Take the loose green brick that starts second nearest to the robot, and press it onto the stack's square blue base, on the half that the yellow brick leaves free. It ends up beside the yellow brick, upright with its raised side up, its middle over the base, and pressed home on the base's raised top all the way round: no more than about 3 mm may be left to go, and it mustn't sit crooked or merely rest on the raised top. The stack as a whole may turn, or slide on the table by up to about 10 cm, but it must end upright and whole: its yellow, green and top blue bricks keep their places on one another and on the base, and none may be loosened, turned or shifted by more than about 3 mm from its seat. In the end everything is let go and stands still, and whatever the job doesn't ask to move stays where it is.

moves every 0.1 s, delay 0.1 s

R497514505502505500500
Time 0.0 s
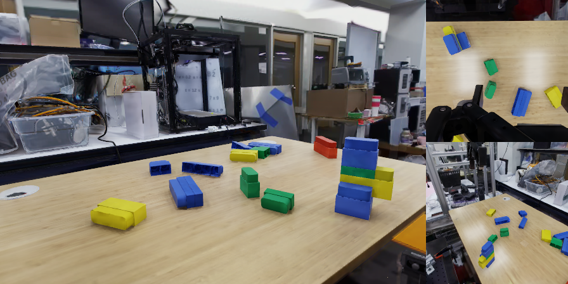C512 R541451372496598483417487446088e621381293

R494528510503511501500
R494528509503511501500
R493535510504515501500
R491538512506519501500
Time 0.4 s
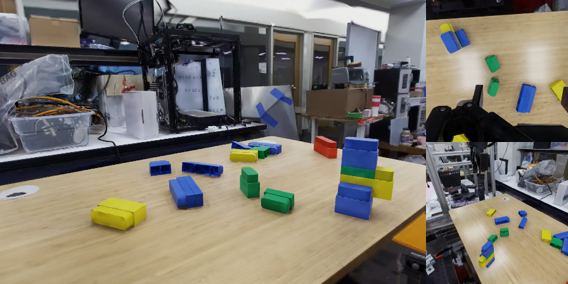C512 R540457375494599485413488452088e620381293

R493530510505517501500
R494532510506519501500
R495533512507522501500
R494536513508525501500
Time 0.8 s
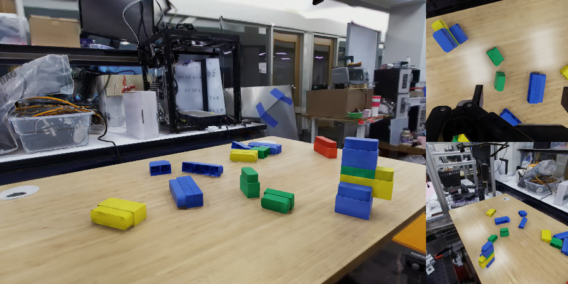C512 R537467378492599491406489468088e619381294

R495539513508526500500
R495538514508527499500
R496537515509527498500
R497535515509527497500
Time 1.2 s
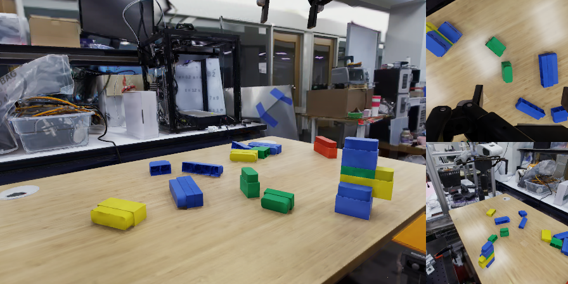C512 R533479382490599502401490495088e616380294

R497535515509527497500
R497534515509527497500
R497533516508527496500
R496533516508527496500
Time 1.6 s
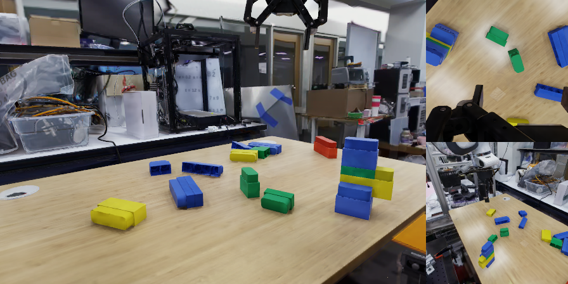C512 R532488385494599510402492518088e612380297

R495533516508527496500
R494533516508526496500
R494533516507526495500
R492532517506526495500
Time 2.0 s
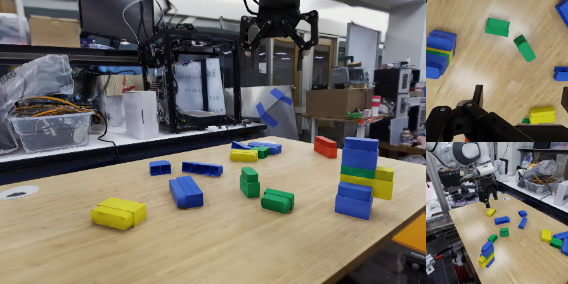C512 R531498388503598518410495543088e606381303

R490531519506527495500
R488532520505527495500
R489534520505527494500
R489535520504527494500
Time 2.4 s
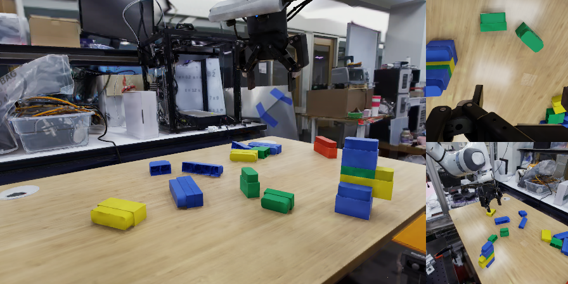C512 R529508392515596522426496567088e599384315

R488536520503527493500
R487538520503527493500
R486540519502527492500
R486543520502527492500
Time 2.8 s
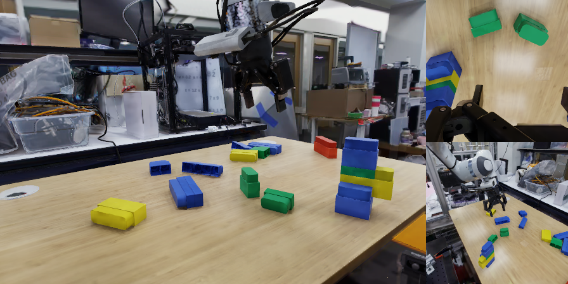C512 R527519396527594519446498584088e591390328

R486546521502526492500
R488535518502519493500
R489534517502515494500
R491530516502512495500
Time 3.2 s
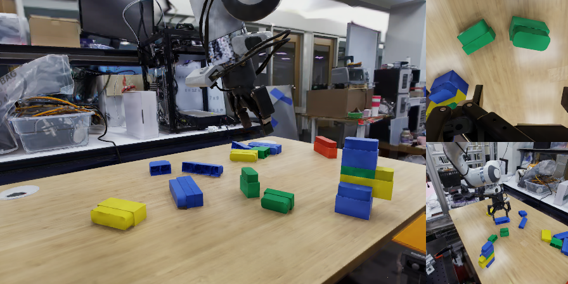C512 R524530399535593513464500593088e583398339

R492528515502511495500
R494525514502509496500
R495517512501506496500
R496514510501504497500
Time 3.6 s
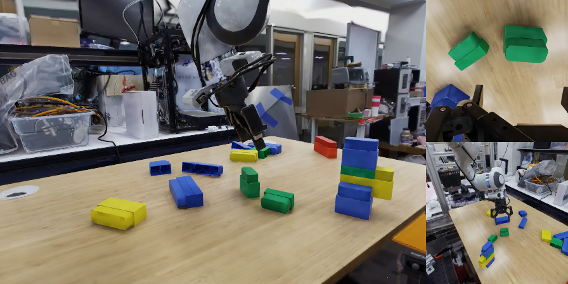C512 R522540402540591509475501597088e577405345

R497511508502502498500
R498509507
R499509506
R498509506e489507498
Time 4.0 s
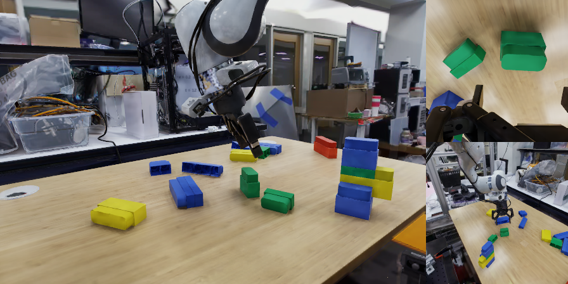C512 R522543402540591509476501597088e575408347

R498509506e488507498
R496510506
R496507504
R496505503
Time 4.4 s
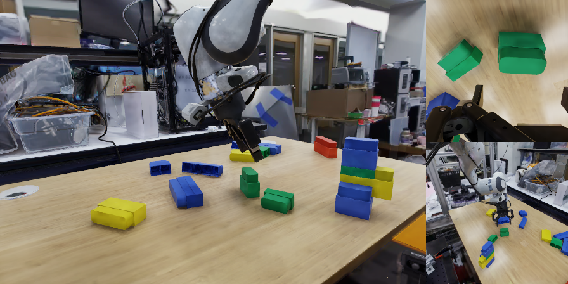C512 R522545403542590510475500597088e573410347

R496502503
R497501503
R497500503
R497501502
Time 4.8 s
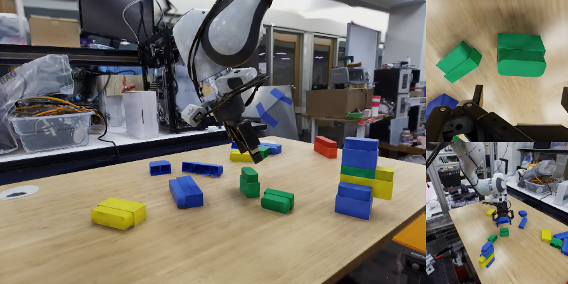C512 R522546404542590510475500597088e573410347

R497501501
R498501500
hold
hold
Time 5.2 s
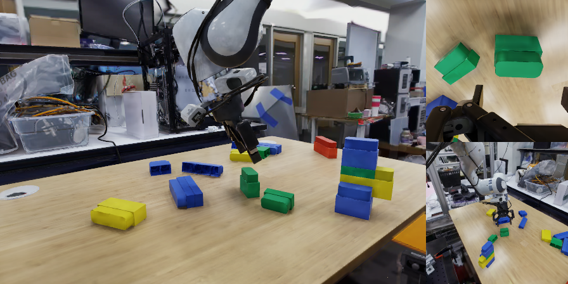C512 R521546404541590511476500597088e572411347

hold
hold
R499511499499501500500
R499522498499502500500
R499521498
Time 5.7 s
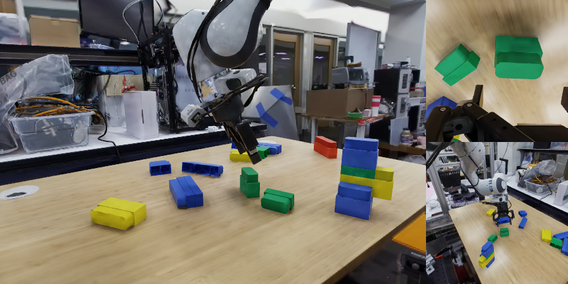C512 R521547404541591510477500597088e572411347

R499525499
R498523501
R498521502501501499500e487513500
R499519502e486512498
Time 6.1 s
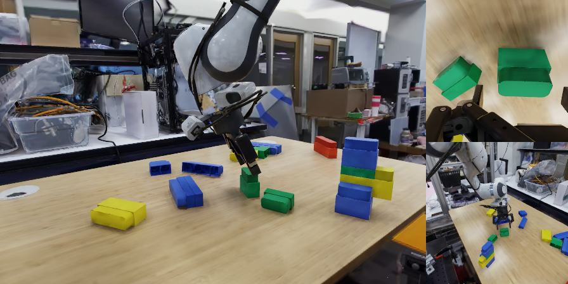C512 R521555403541591508479501598088e569416349

R498514501
R498511500
R498509500
R500509501
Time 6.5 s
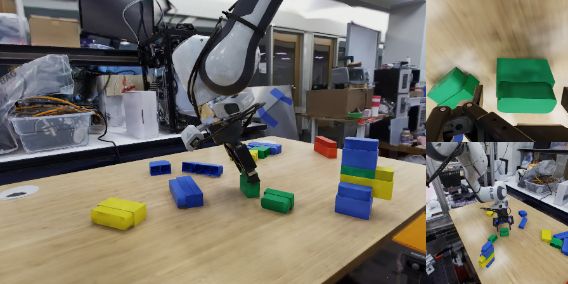C512 R521559403542590509479500598088e566418349

R500509501
R500510501e492505497
R500508501e492504495
R500505500
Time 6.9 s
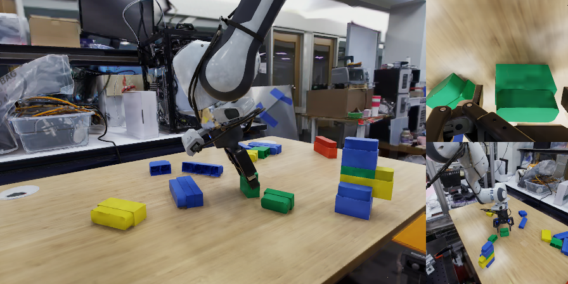C512 R521562404542590509480500598088e565420349

R499502499
hold
hold
hold
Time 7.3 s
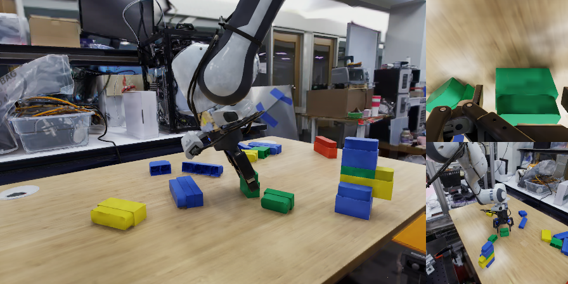C512 R521563403542590509480499598088e564420348

hold
hold
hold
hold
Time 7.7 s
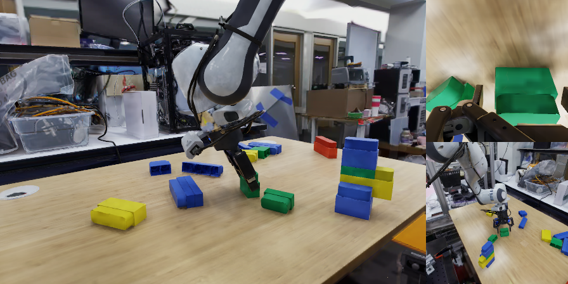C512 R521563404542590509479500598088e564420348

hold
R500500500500500500460
R500500500500500500460
R500500500500500500460
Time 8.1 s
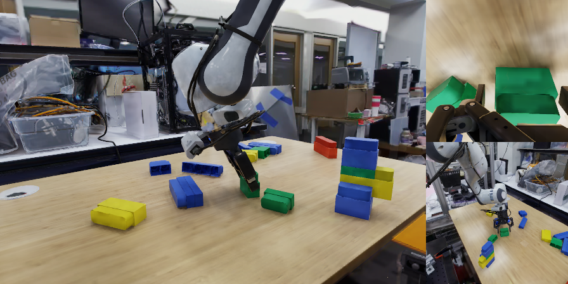C512 R521563404542590509479500598079e564420348

R500500500500500500470
R500500500500500500480
R501500500500500500480
R501500500500500500480
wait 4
R501484500
R502467499
R508446495500493500490
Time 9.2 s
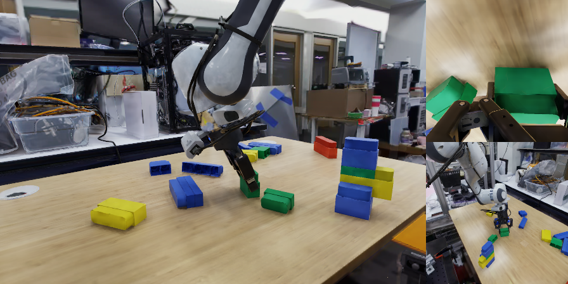C512 R520561404542590510479500598064e565418347

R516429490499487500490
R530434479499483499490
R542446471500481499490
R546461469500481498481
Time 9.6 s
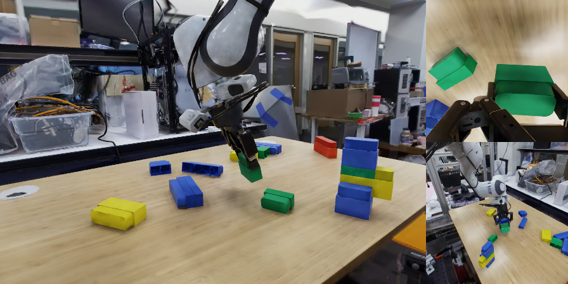C512 R523546403540591514466500594053e570408342

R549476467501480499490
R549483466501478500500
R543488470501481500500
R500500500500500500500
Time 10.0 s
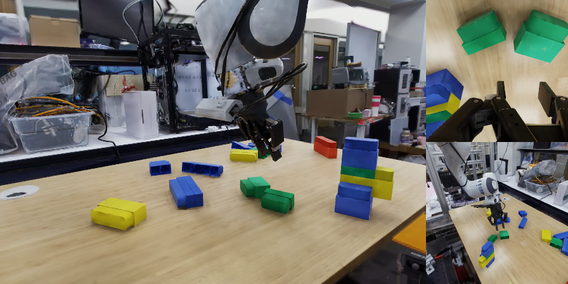C512 R533542396538590521450501587043e577399336

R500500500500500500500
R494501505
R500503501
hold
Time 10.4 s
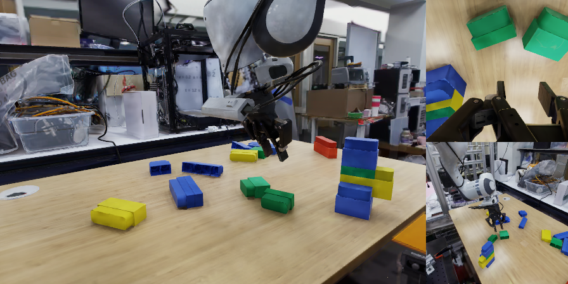C512 R535542395536591522448501585043e579397334

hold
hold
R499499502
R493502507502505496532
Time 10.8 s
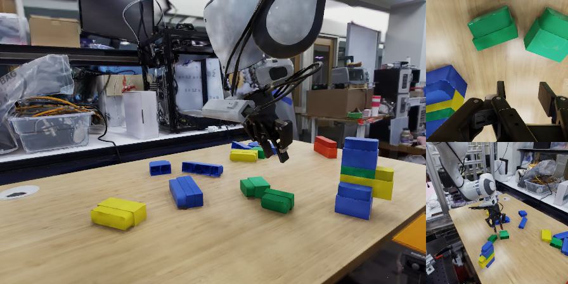C512 R535542395537591521448501585043e579398335

R487506512504510492532
R484510515506515488529
R481514514507518487519
R480517512507519486509
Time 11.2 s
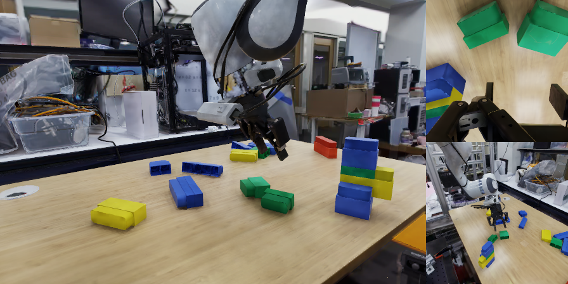C512 R533543399547586520457502590075e574403338

R482517511506518487500
R485515510505515489500
R488512510504512491500
R490509509504510492500
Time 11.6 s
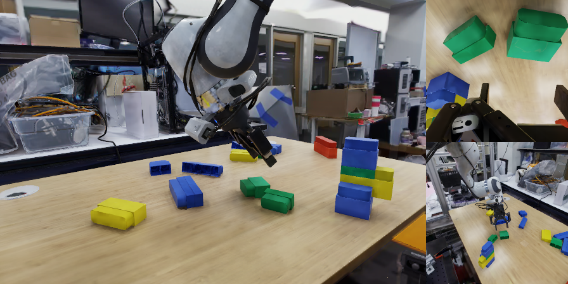C512 R529547400557580516470502595076e566412341

R491507508504509493500e475527497
R491506507504508494500e476526495
R491506506503507494500
R492504504503506494500
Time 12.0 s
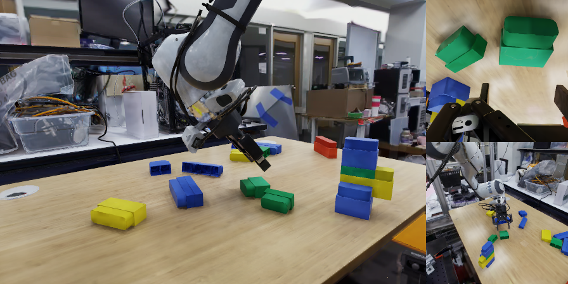C512 R527550403564576513478502598076e560420343

R494502503503504496500
R496501502503503497500
R497499501502502498500
R498497500502502498500
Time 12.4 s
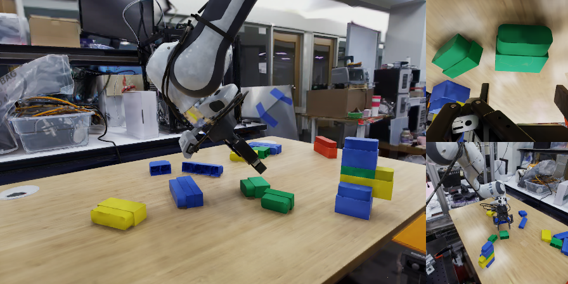C512 R526551404566575512480502598076e557424343

R499496499502502498500
R499497499
hold
hold
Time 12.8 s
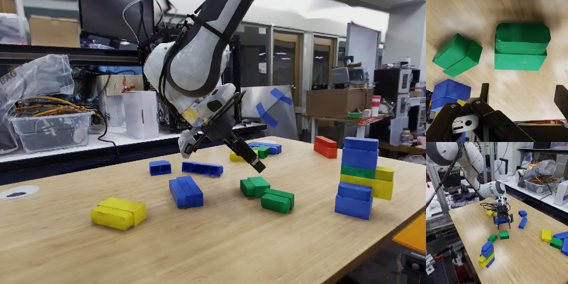C512 R525550403567573512482501598076e556424342

hold
hold
hold
hold
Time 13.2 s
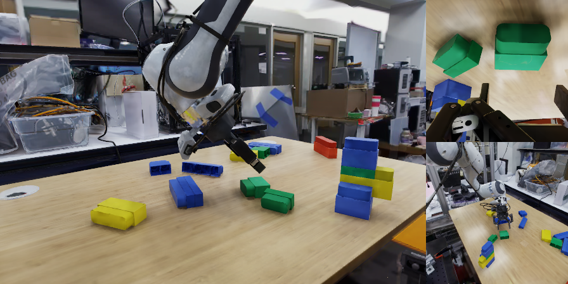C512 R526550404567573512482500598076e556425342

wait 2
R500511500
R500520500
R500521500
R499524501
R497524502
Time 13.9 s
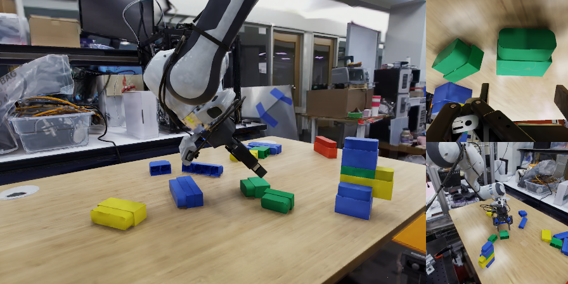C512 R526554403568572511482501598076e555427342

R496523503e491514497
R496521503e490513495
R496516503501500502500
R496513503
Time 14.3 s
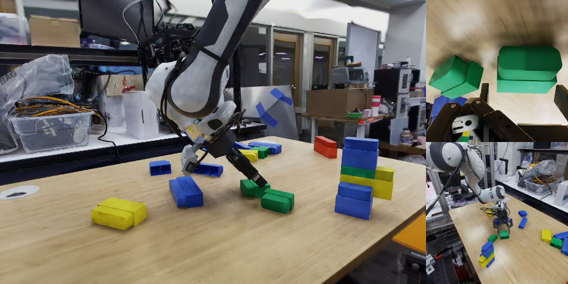C512 R527560403568572510484501599076e553431343

R496511503
R496511504
R497512503
R497513503e492508494
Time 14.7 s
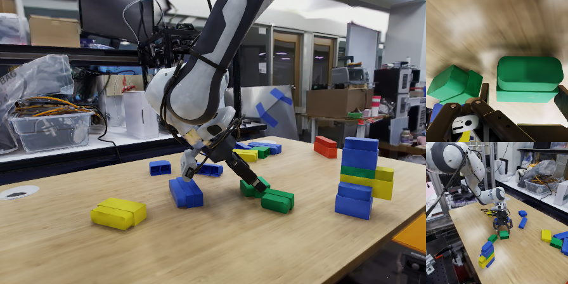C512 R526563403568572510484501599076e552433342

R497510503e493506493
R497507503
R496504503500497501500
R497503503499497501500
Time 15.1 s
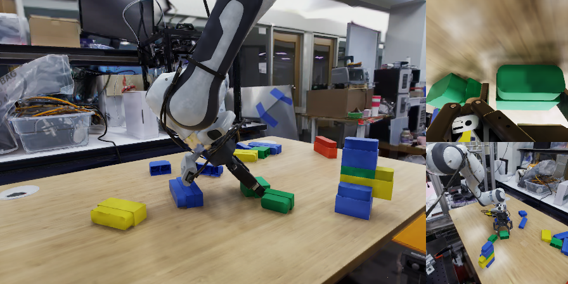C512 R526564403568572510485500599076e550434341

R497503503499497502500
R498503503499498502500
R499502502
hold
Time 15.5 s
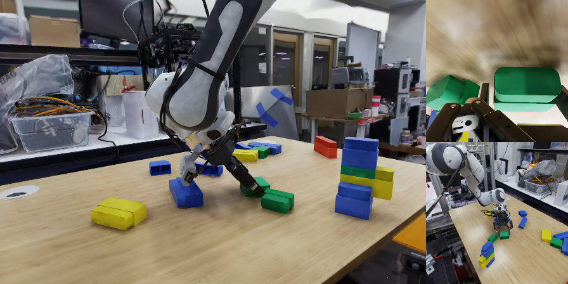C512 R526565404567573511484500599076e550435341

hold
hold
R501500498
R501500499
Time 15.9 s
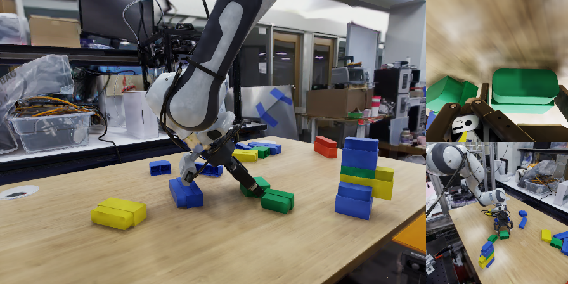C512 R525565404567574511483500599076e550435341

R502500499
R502500499
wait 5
R500499500500500500468
R500499500500500500468
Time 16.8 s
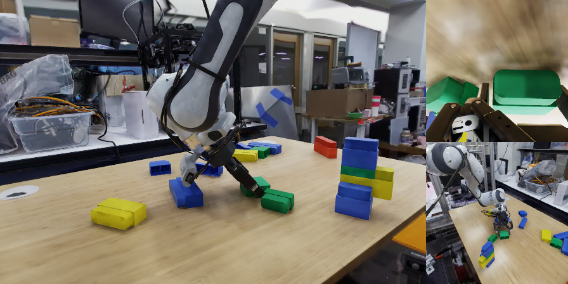C512 R526565404567574511483500599074e550435341

R500499500500500500472
R500499500500500500480
R500499500500500500480
R500499500500500500480
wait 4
R500487500
R500476501
R500473501498497507490
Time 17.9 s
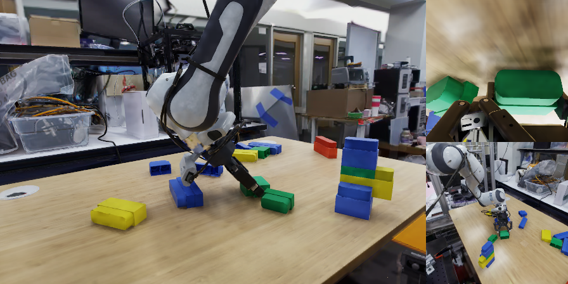C512 R525565404566574511483500599064e551434340

R501474500497495513490
R503480499495493519490
R506484498494492523490
R507487496492492524490
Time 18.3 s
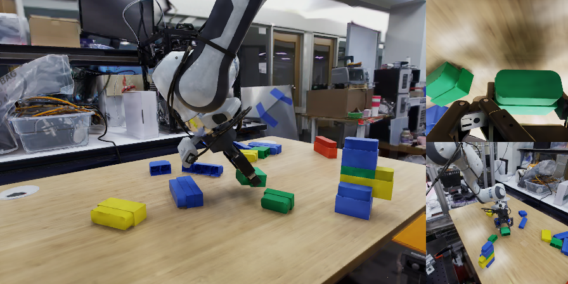C512 R523559406556582514478499597064e555424340

R506489493491492525490e540455504
R504490492490491525490e540461505
R503490493490491525490
R501491494490491525490
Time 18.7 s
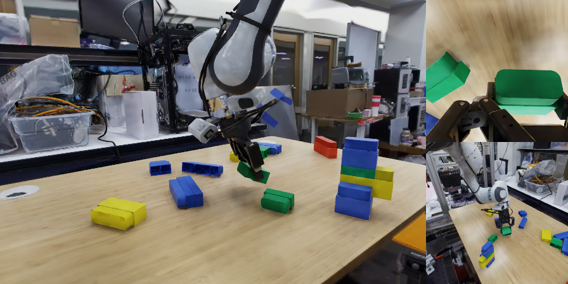C512 R524557407529595510469500595064e567412342

R500491495490491525490
R500491497490491525490
R499492499490490524490
R498493500489490524490
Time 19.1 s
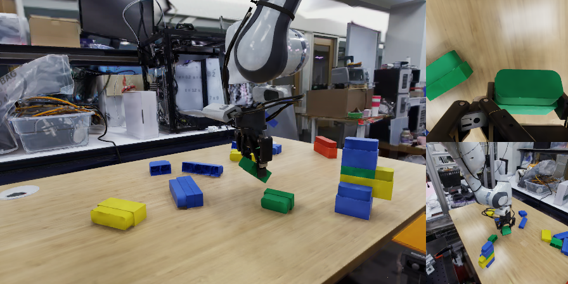C512 R524555406507600502462500592064e576407346

R497494502489490524490
R496495503488491524490
R494496505488491524490
R492500506487491525490
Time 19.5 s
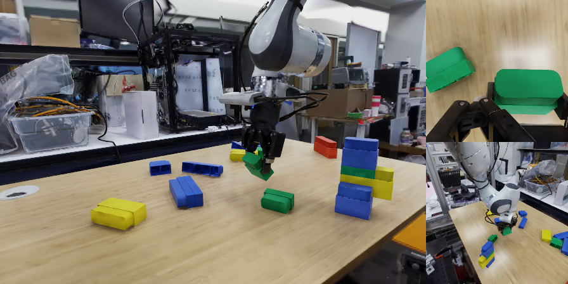C512 R525553407481598489452501588064e592407355

R490504505486491525490
R488506505485491525490
R485506508484491526490
R483505510483492526490
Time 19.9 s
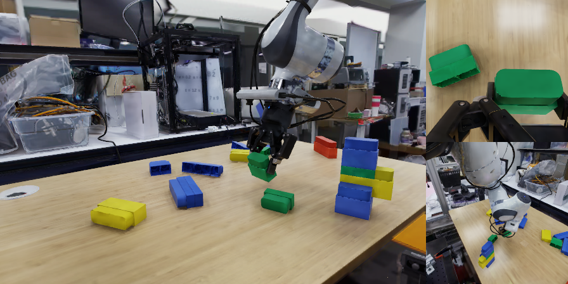C512 R527554405463589474444501583064e606412364

R482505512482492526490e538555537
R482508513484494523490e529555533
R482510514487496520490
R483511513490497516490
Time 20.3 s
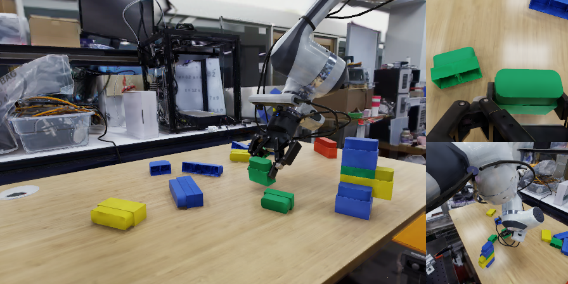C512 R526557406452578460438502578064e614421371

R484509512493498512490
R487506512495500508490
R489505512497501506490
R491504511497501505490
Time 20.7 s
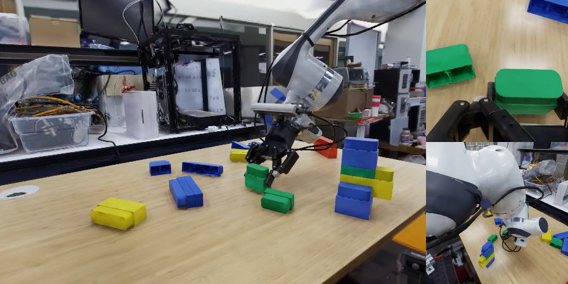C512 R524562406447571455436501577064e616430376

R493504510498500504490
R493503510498500504490
R494502509498500503490
R494502509498501503490
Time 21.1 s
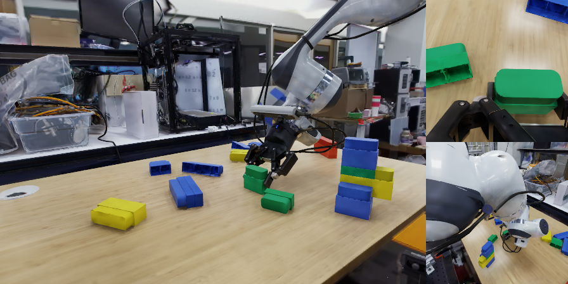C512 R524562407446570454436500577064e617432376

R494502509498501503490
R495502509498501503490
R495502509498501503490
R495502508
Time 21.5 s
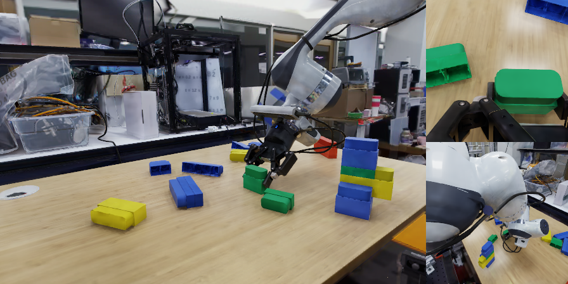C512 R523562407445569454436500577064e617433377

R497502506
R498502505
R499502504
R499502504
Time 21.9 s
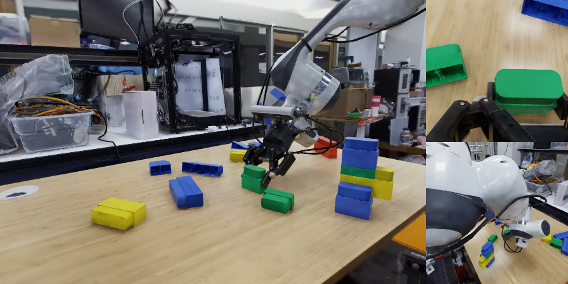C512 R522562408444568453436500577064e617434377

R499502504
R500502503
R500502502
R501502502
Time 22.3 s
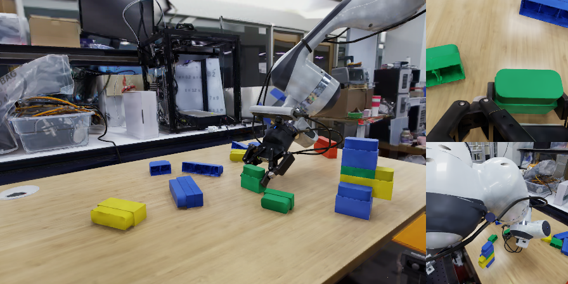C512 R522562408443568453436500577064e617435378

R501502502
R501502502
R501502501501500500524
R501502501501500500524
R501502501501500500524
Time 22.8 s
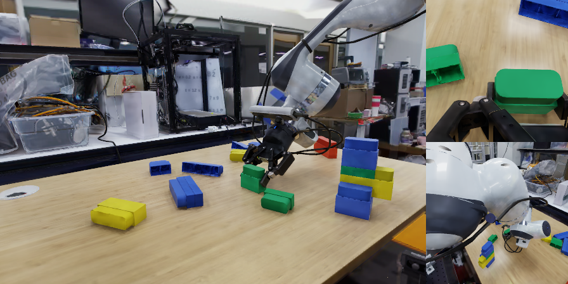C512 R522563408443567453436500577068e617435378

R502501501501500499515
R502499501501499499505
R502498501
R501497500
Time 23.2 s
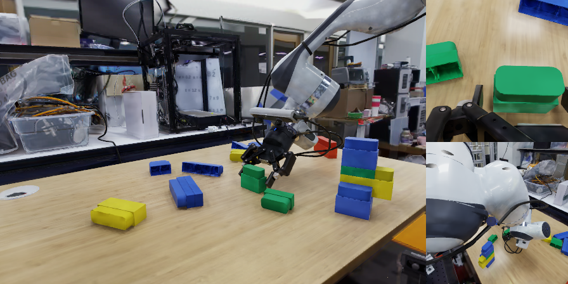C512 R522564409443568453436500577088e617436378

R501497499
R501497499
R501497499
R501497499
R501497499
R501498499505500493500
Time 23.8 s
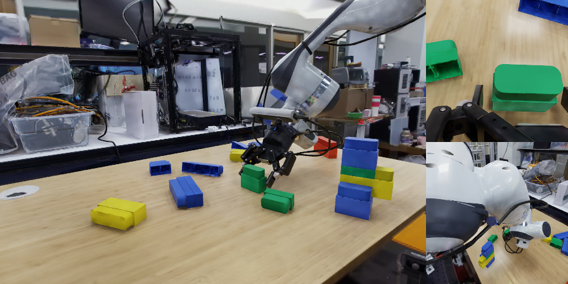C512 R522564409443568454436499577088e617435378

R502499498510500487500
R502500497514500481500
R503500495516500477500
R505500495518500475500
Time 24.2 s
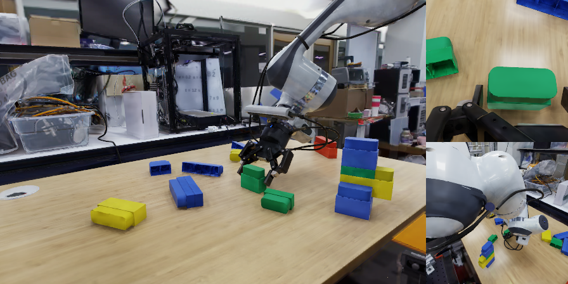C512 R521564410452578461436499576088e611430375

R508499496518501475500
R510498497519501476500
R512498498519501476500
R512498499519501477500
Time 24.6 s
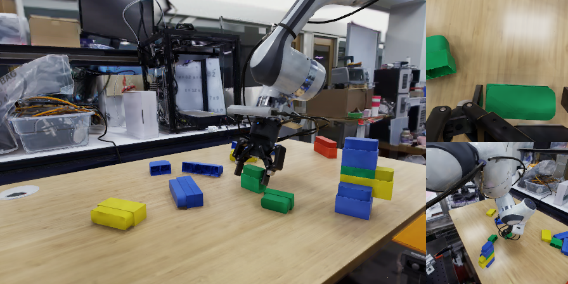C512 R520564410470592474435500576088e598421369

R511498499519502477500
R509498499518502478500
R508498499518502479500
R507498499518501479500
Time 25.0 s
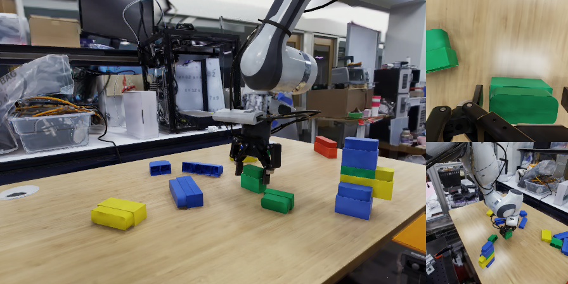C512 R522564410492599492435501576088e583415358

R507499499518501479500
R507499499518501479500
R508500498518501479500
R507499499518500479500
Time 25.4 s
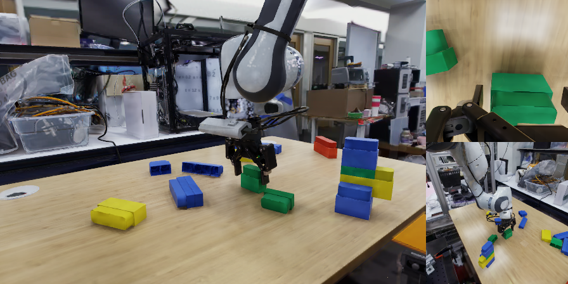C512 R523563410516598513435500576088e568414345

R506500501517500479500
R504503503512500485500e467516471
R502506506507500490500e476515483
R502508508504500495500
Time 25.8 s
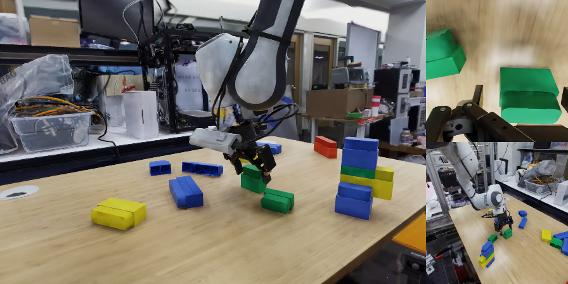C512 R524561408530592525435500576088e560414336

R502508508502501497500
R502508506
R500507504
R499507501
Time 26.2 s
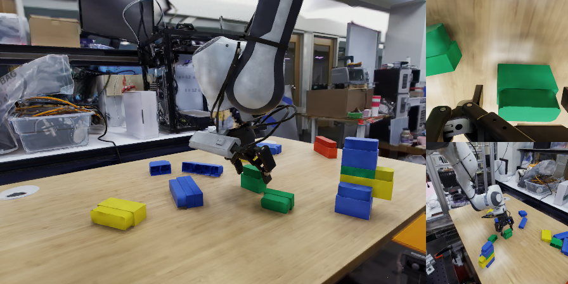C512 R525561410533590528436500577088e557416334

R498505499
R498503499
hold
hold
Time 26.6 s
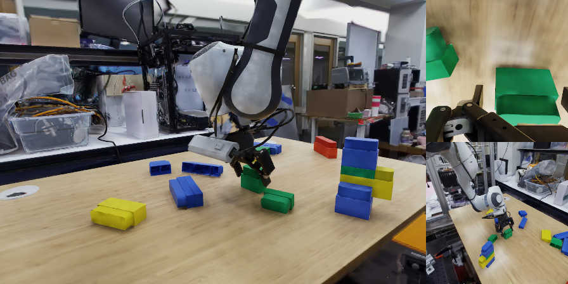C512 R524563410534590528436500577088e556418334

hold
hold
hold
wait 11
R501499498499499500460
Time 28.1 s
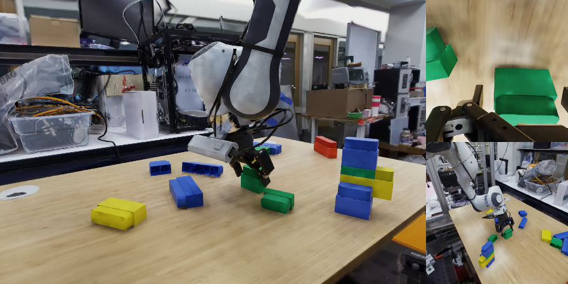C512 R524563410534590528436500577088e556418334

R501499498500500500460
R501499498500500500460
R501499498500500500470
R501499498500500500479
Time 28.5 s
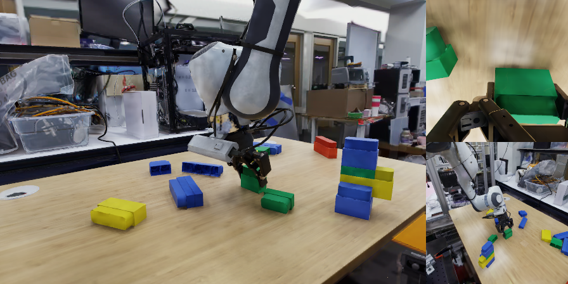C512 R524563410534590528436500577064e556418334

R501500499500500500480
R500500499500500500480
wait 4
R500484499
R500469499
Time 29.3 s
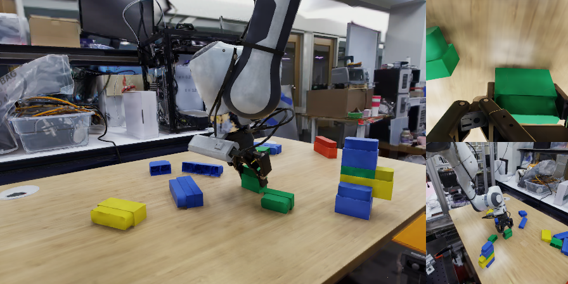C512 R524562410534590528436501577064e557416334

R506450495500498500490
R511436490500496500490
R521443480500494500490
R530454472500493499490
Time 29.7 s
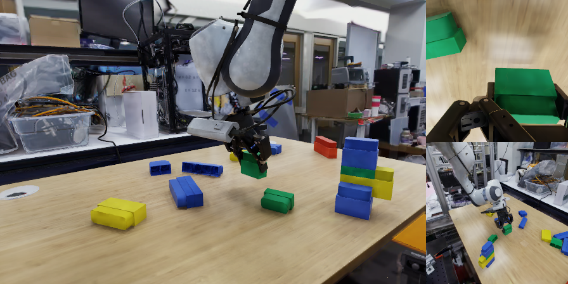C512 R525548409532590528434500575064e563408330

R535468467500493499490
R534481462501492499490
R529488459501492500490
R525492458502492501490
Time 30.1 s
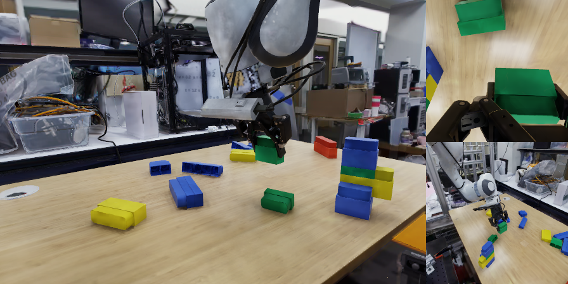C512 R533541399532590529430503571064e572398325

R525495459502493502490
R527496462502493502490
R528496465502494503490
R533496470502494503490
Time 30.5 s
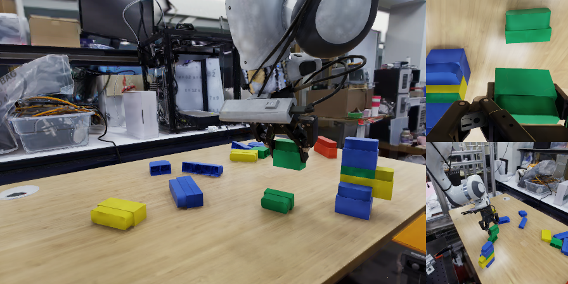C512 R541541386531590532424504565064e579392320

R536497475502495503490
R538497478501495504490
R537499482501496504490
R532500486501497504490
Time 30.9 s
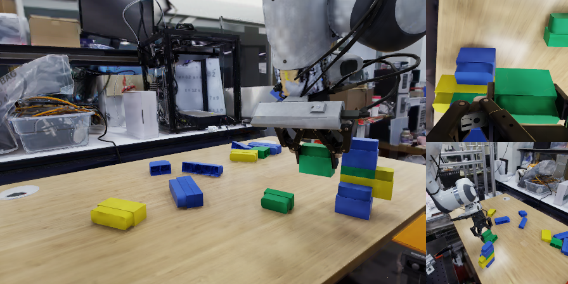C512 R555541377529589534419504559064e588387318

R526500490501499504490
R520500493501499504490
R513499498501500503490
R510500501501500503490
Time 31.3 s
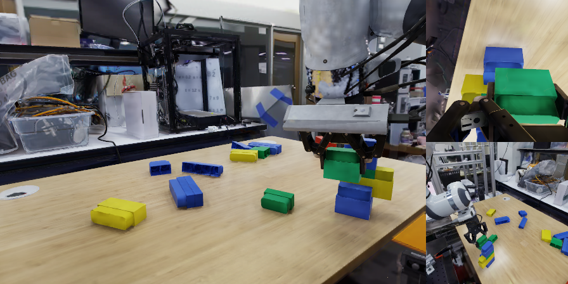C512 R563542372528590534418504557064e593385317

R507501504502501503490
R507502506502501503490
R506502506502501503490
R506502507501501503490
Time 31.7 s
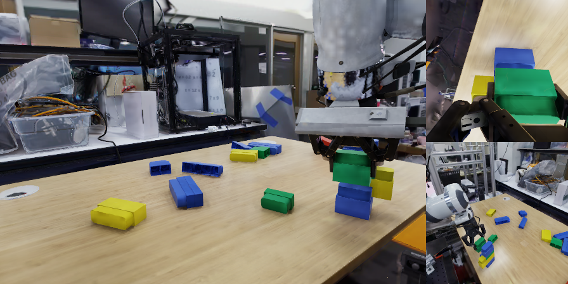C512 R566543370528589535418503557064e594385317

R506502507501501503490
R506502507501502503490
R503501508501502503490
R501500509501502503490
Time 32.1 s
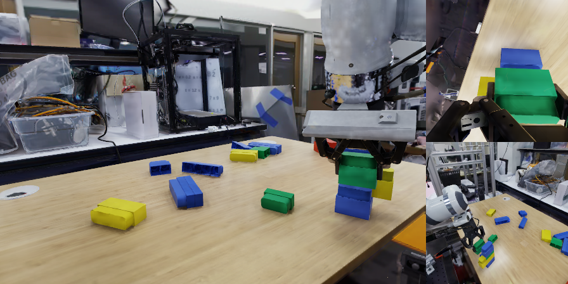C512 R568544369528590535418503557064e595385317

R499500510501501503490
R499499510502501503490
R499499510502501503490
R499499510501501503490
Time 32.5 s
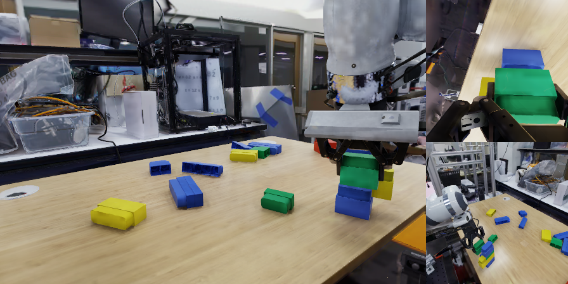C512 R568544369527590535418502557064e595385318

R499499509
R498499508
R497499506
R497500504
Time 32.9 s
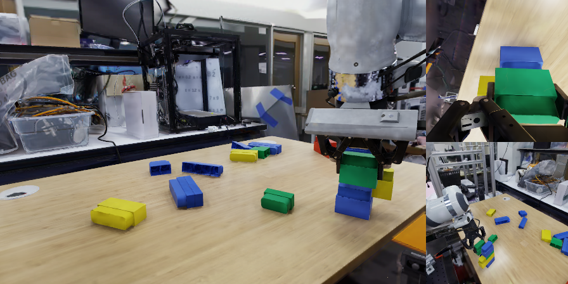C512 R569544371525590535418501558064e595385318

R498500502
hold
hold
hold
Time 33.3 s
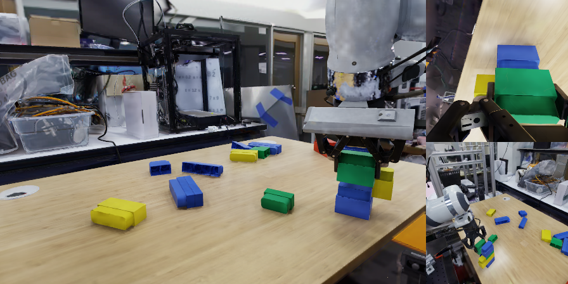C512 R568544372525590535418500557064e595385318

hold
R501503502
R503504505
R503505505
R504506506
R505507507500499499490
R504506506
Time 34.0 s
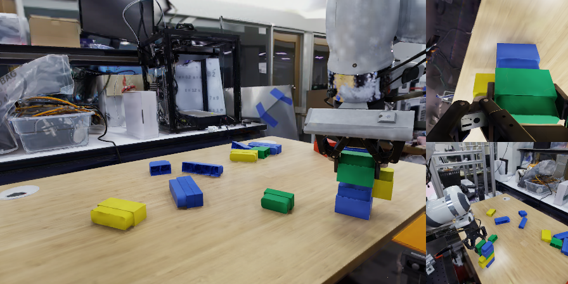C512 R569545373525590536418500557064e594385319

R505507507
R504508507
R504507506
R504509505
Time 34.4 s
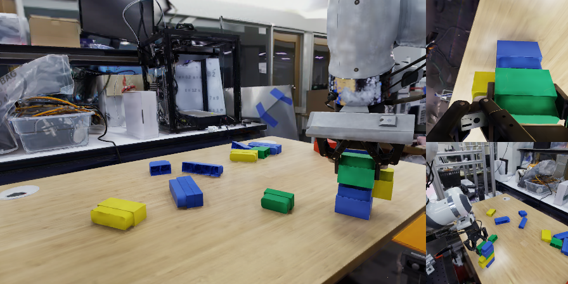C512 R570546375525590536417501556064e592386320

R503510504
R502509503
R501510503
R501511503
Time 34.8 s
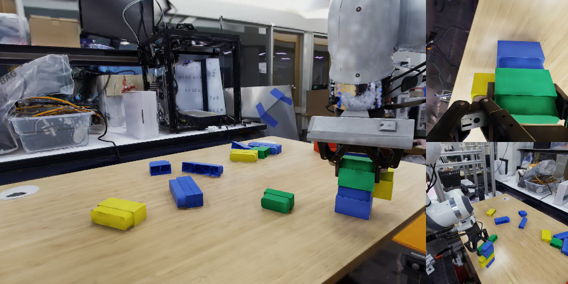C512 R571548375525590536417501556064e590387321

R501510502
R501511502
R501511502
R500510502
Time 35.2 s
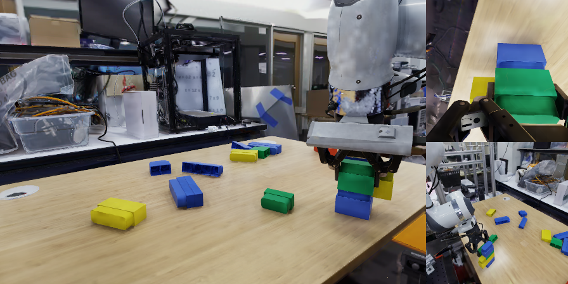C512 R571550376525590536417501556064e586389322

R500512500
R501513501
R500511501
R500511501
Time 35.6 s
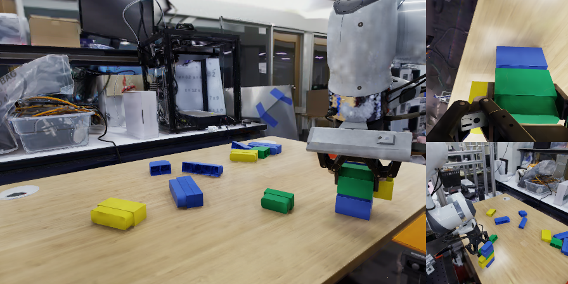C512 R571552376525590536417500556064e583391323

R500512500
R500512500
R500513500
R500500500
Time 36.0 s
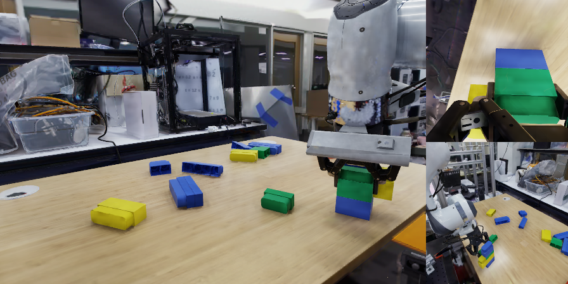C512 R571553376525590536417500556064e581391324

R500500500500500500490
R500499500
R500498499
R500497499
R500497499
R500496499
R500495499
R500495499
R500495499
R500495499
R500495499
R501495499
R502496499
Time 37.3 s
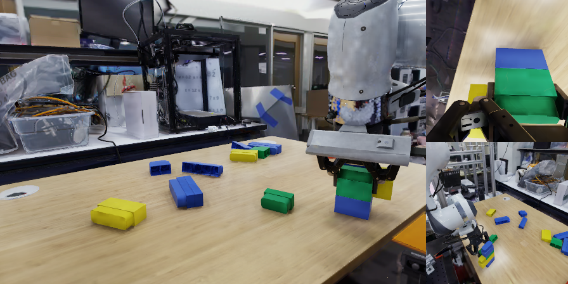C512 R570553376524590537417499556064e582391323

R503497498
R503498497
R502499498
hold
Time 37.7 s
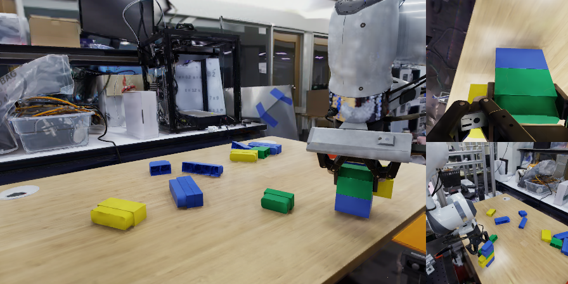C512 R571552376524590536417500556064e583391323

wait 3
R499504500
R500507500
R500507500
R500507500
R500507501
R500507501
R500507501
R499506501
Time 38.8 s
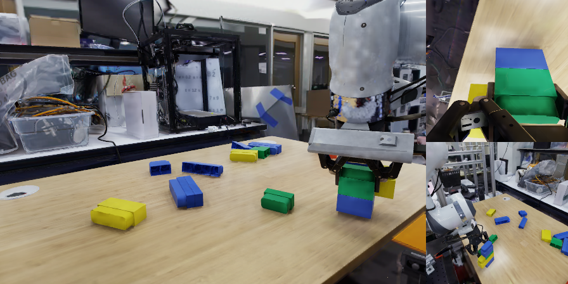C512 R571552375525590536417500556064e583390323

R497505502
R496503502
R496502502
R497501502
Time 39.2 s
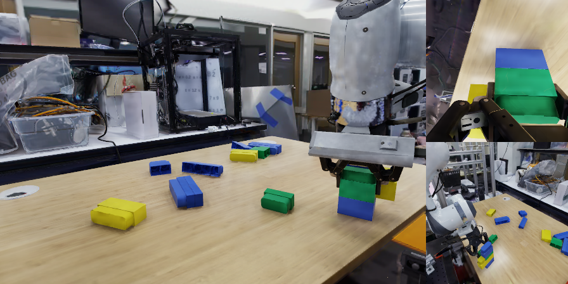C512 R571553375525590537417500556064e582391323

R498501501
R498501501
hold
hold
R500501500500500500524
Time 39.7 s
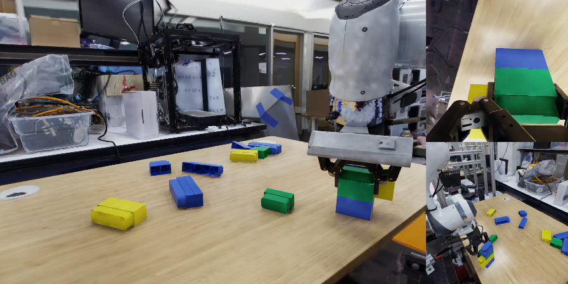C512 R571553376525590537417500556064e581391323

R500501500500500500524
R500501500500500500524
R501501500500500500515
R501499499500500500505
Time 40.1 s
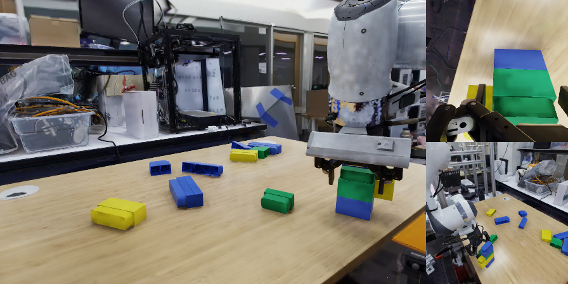C512 R571554376525590537417500556085e581392324

R501499498
R501498499
R501498499
R501498499
R501498499
R501498499
R501498499
R497486494
R494474489
R491458482
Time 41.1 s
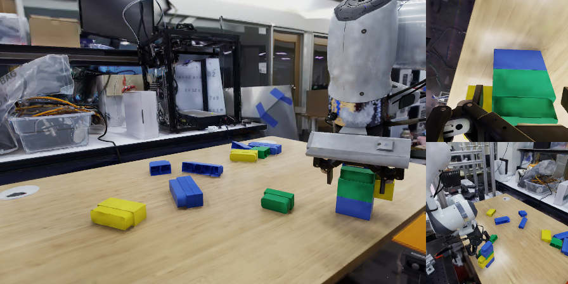C512 R570553376524590537417499556088e582391323

R489446476
R490444473
R493446472
R499462478
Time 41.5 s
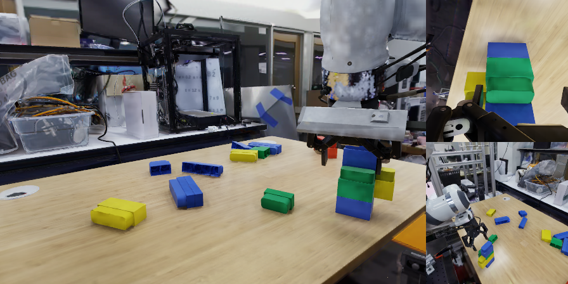C512 R565539372524589539417498556088e598384317

R503477483497499499500
R506490488497500499500
R506496491497500498500
R506499494497500497500
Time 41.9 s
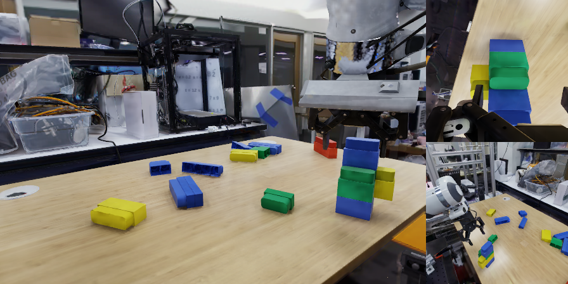C512 R564534369523590538417497556088e609381313

R505499495498500497500
R503499496
R501499497
R500499498
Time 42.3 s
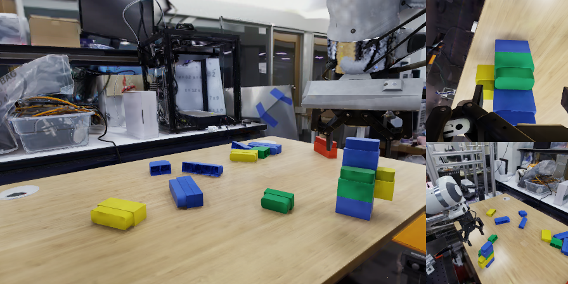C512 R565534368525590537417500556088e610381313

hold
hold
hold
hold
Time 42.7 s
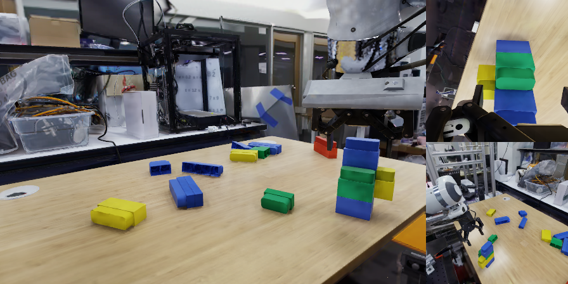C512 R565533367525590537417500556088e611381313

hold
hold
hold
hold
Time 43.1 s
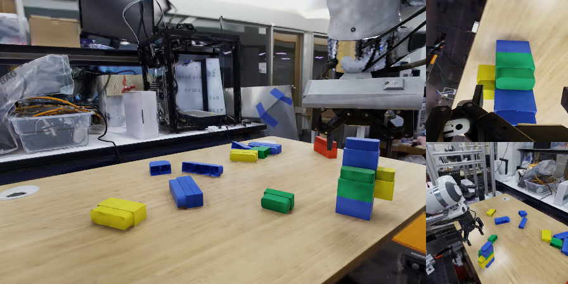C512 R565533367525590537417500556088e611381313

hold
hold
hold
hold
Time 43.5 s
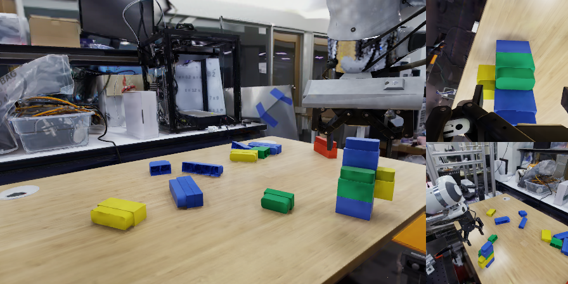C512 R565533367525590537417500556088e611381313

hold
hold
hold
hold
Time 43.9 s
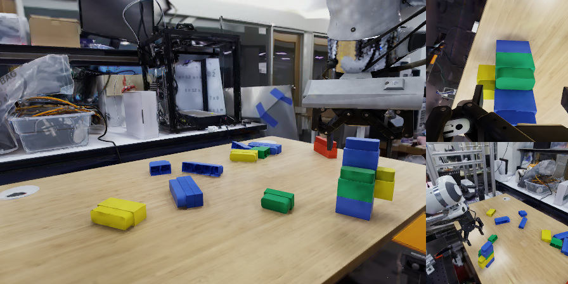C512 R565533367525590537417500556088e611381313

done
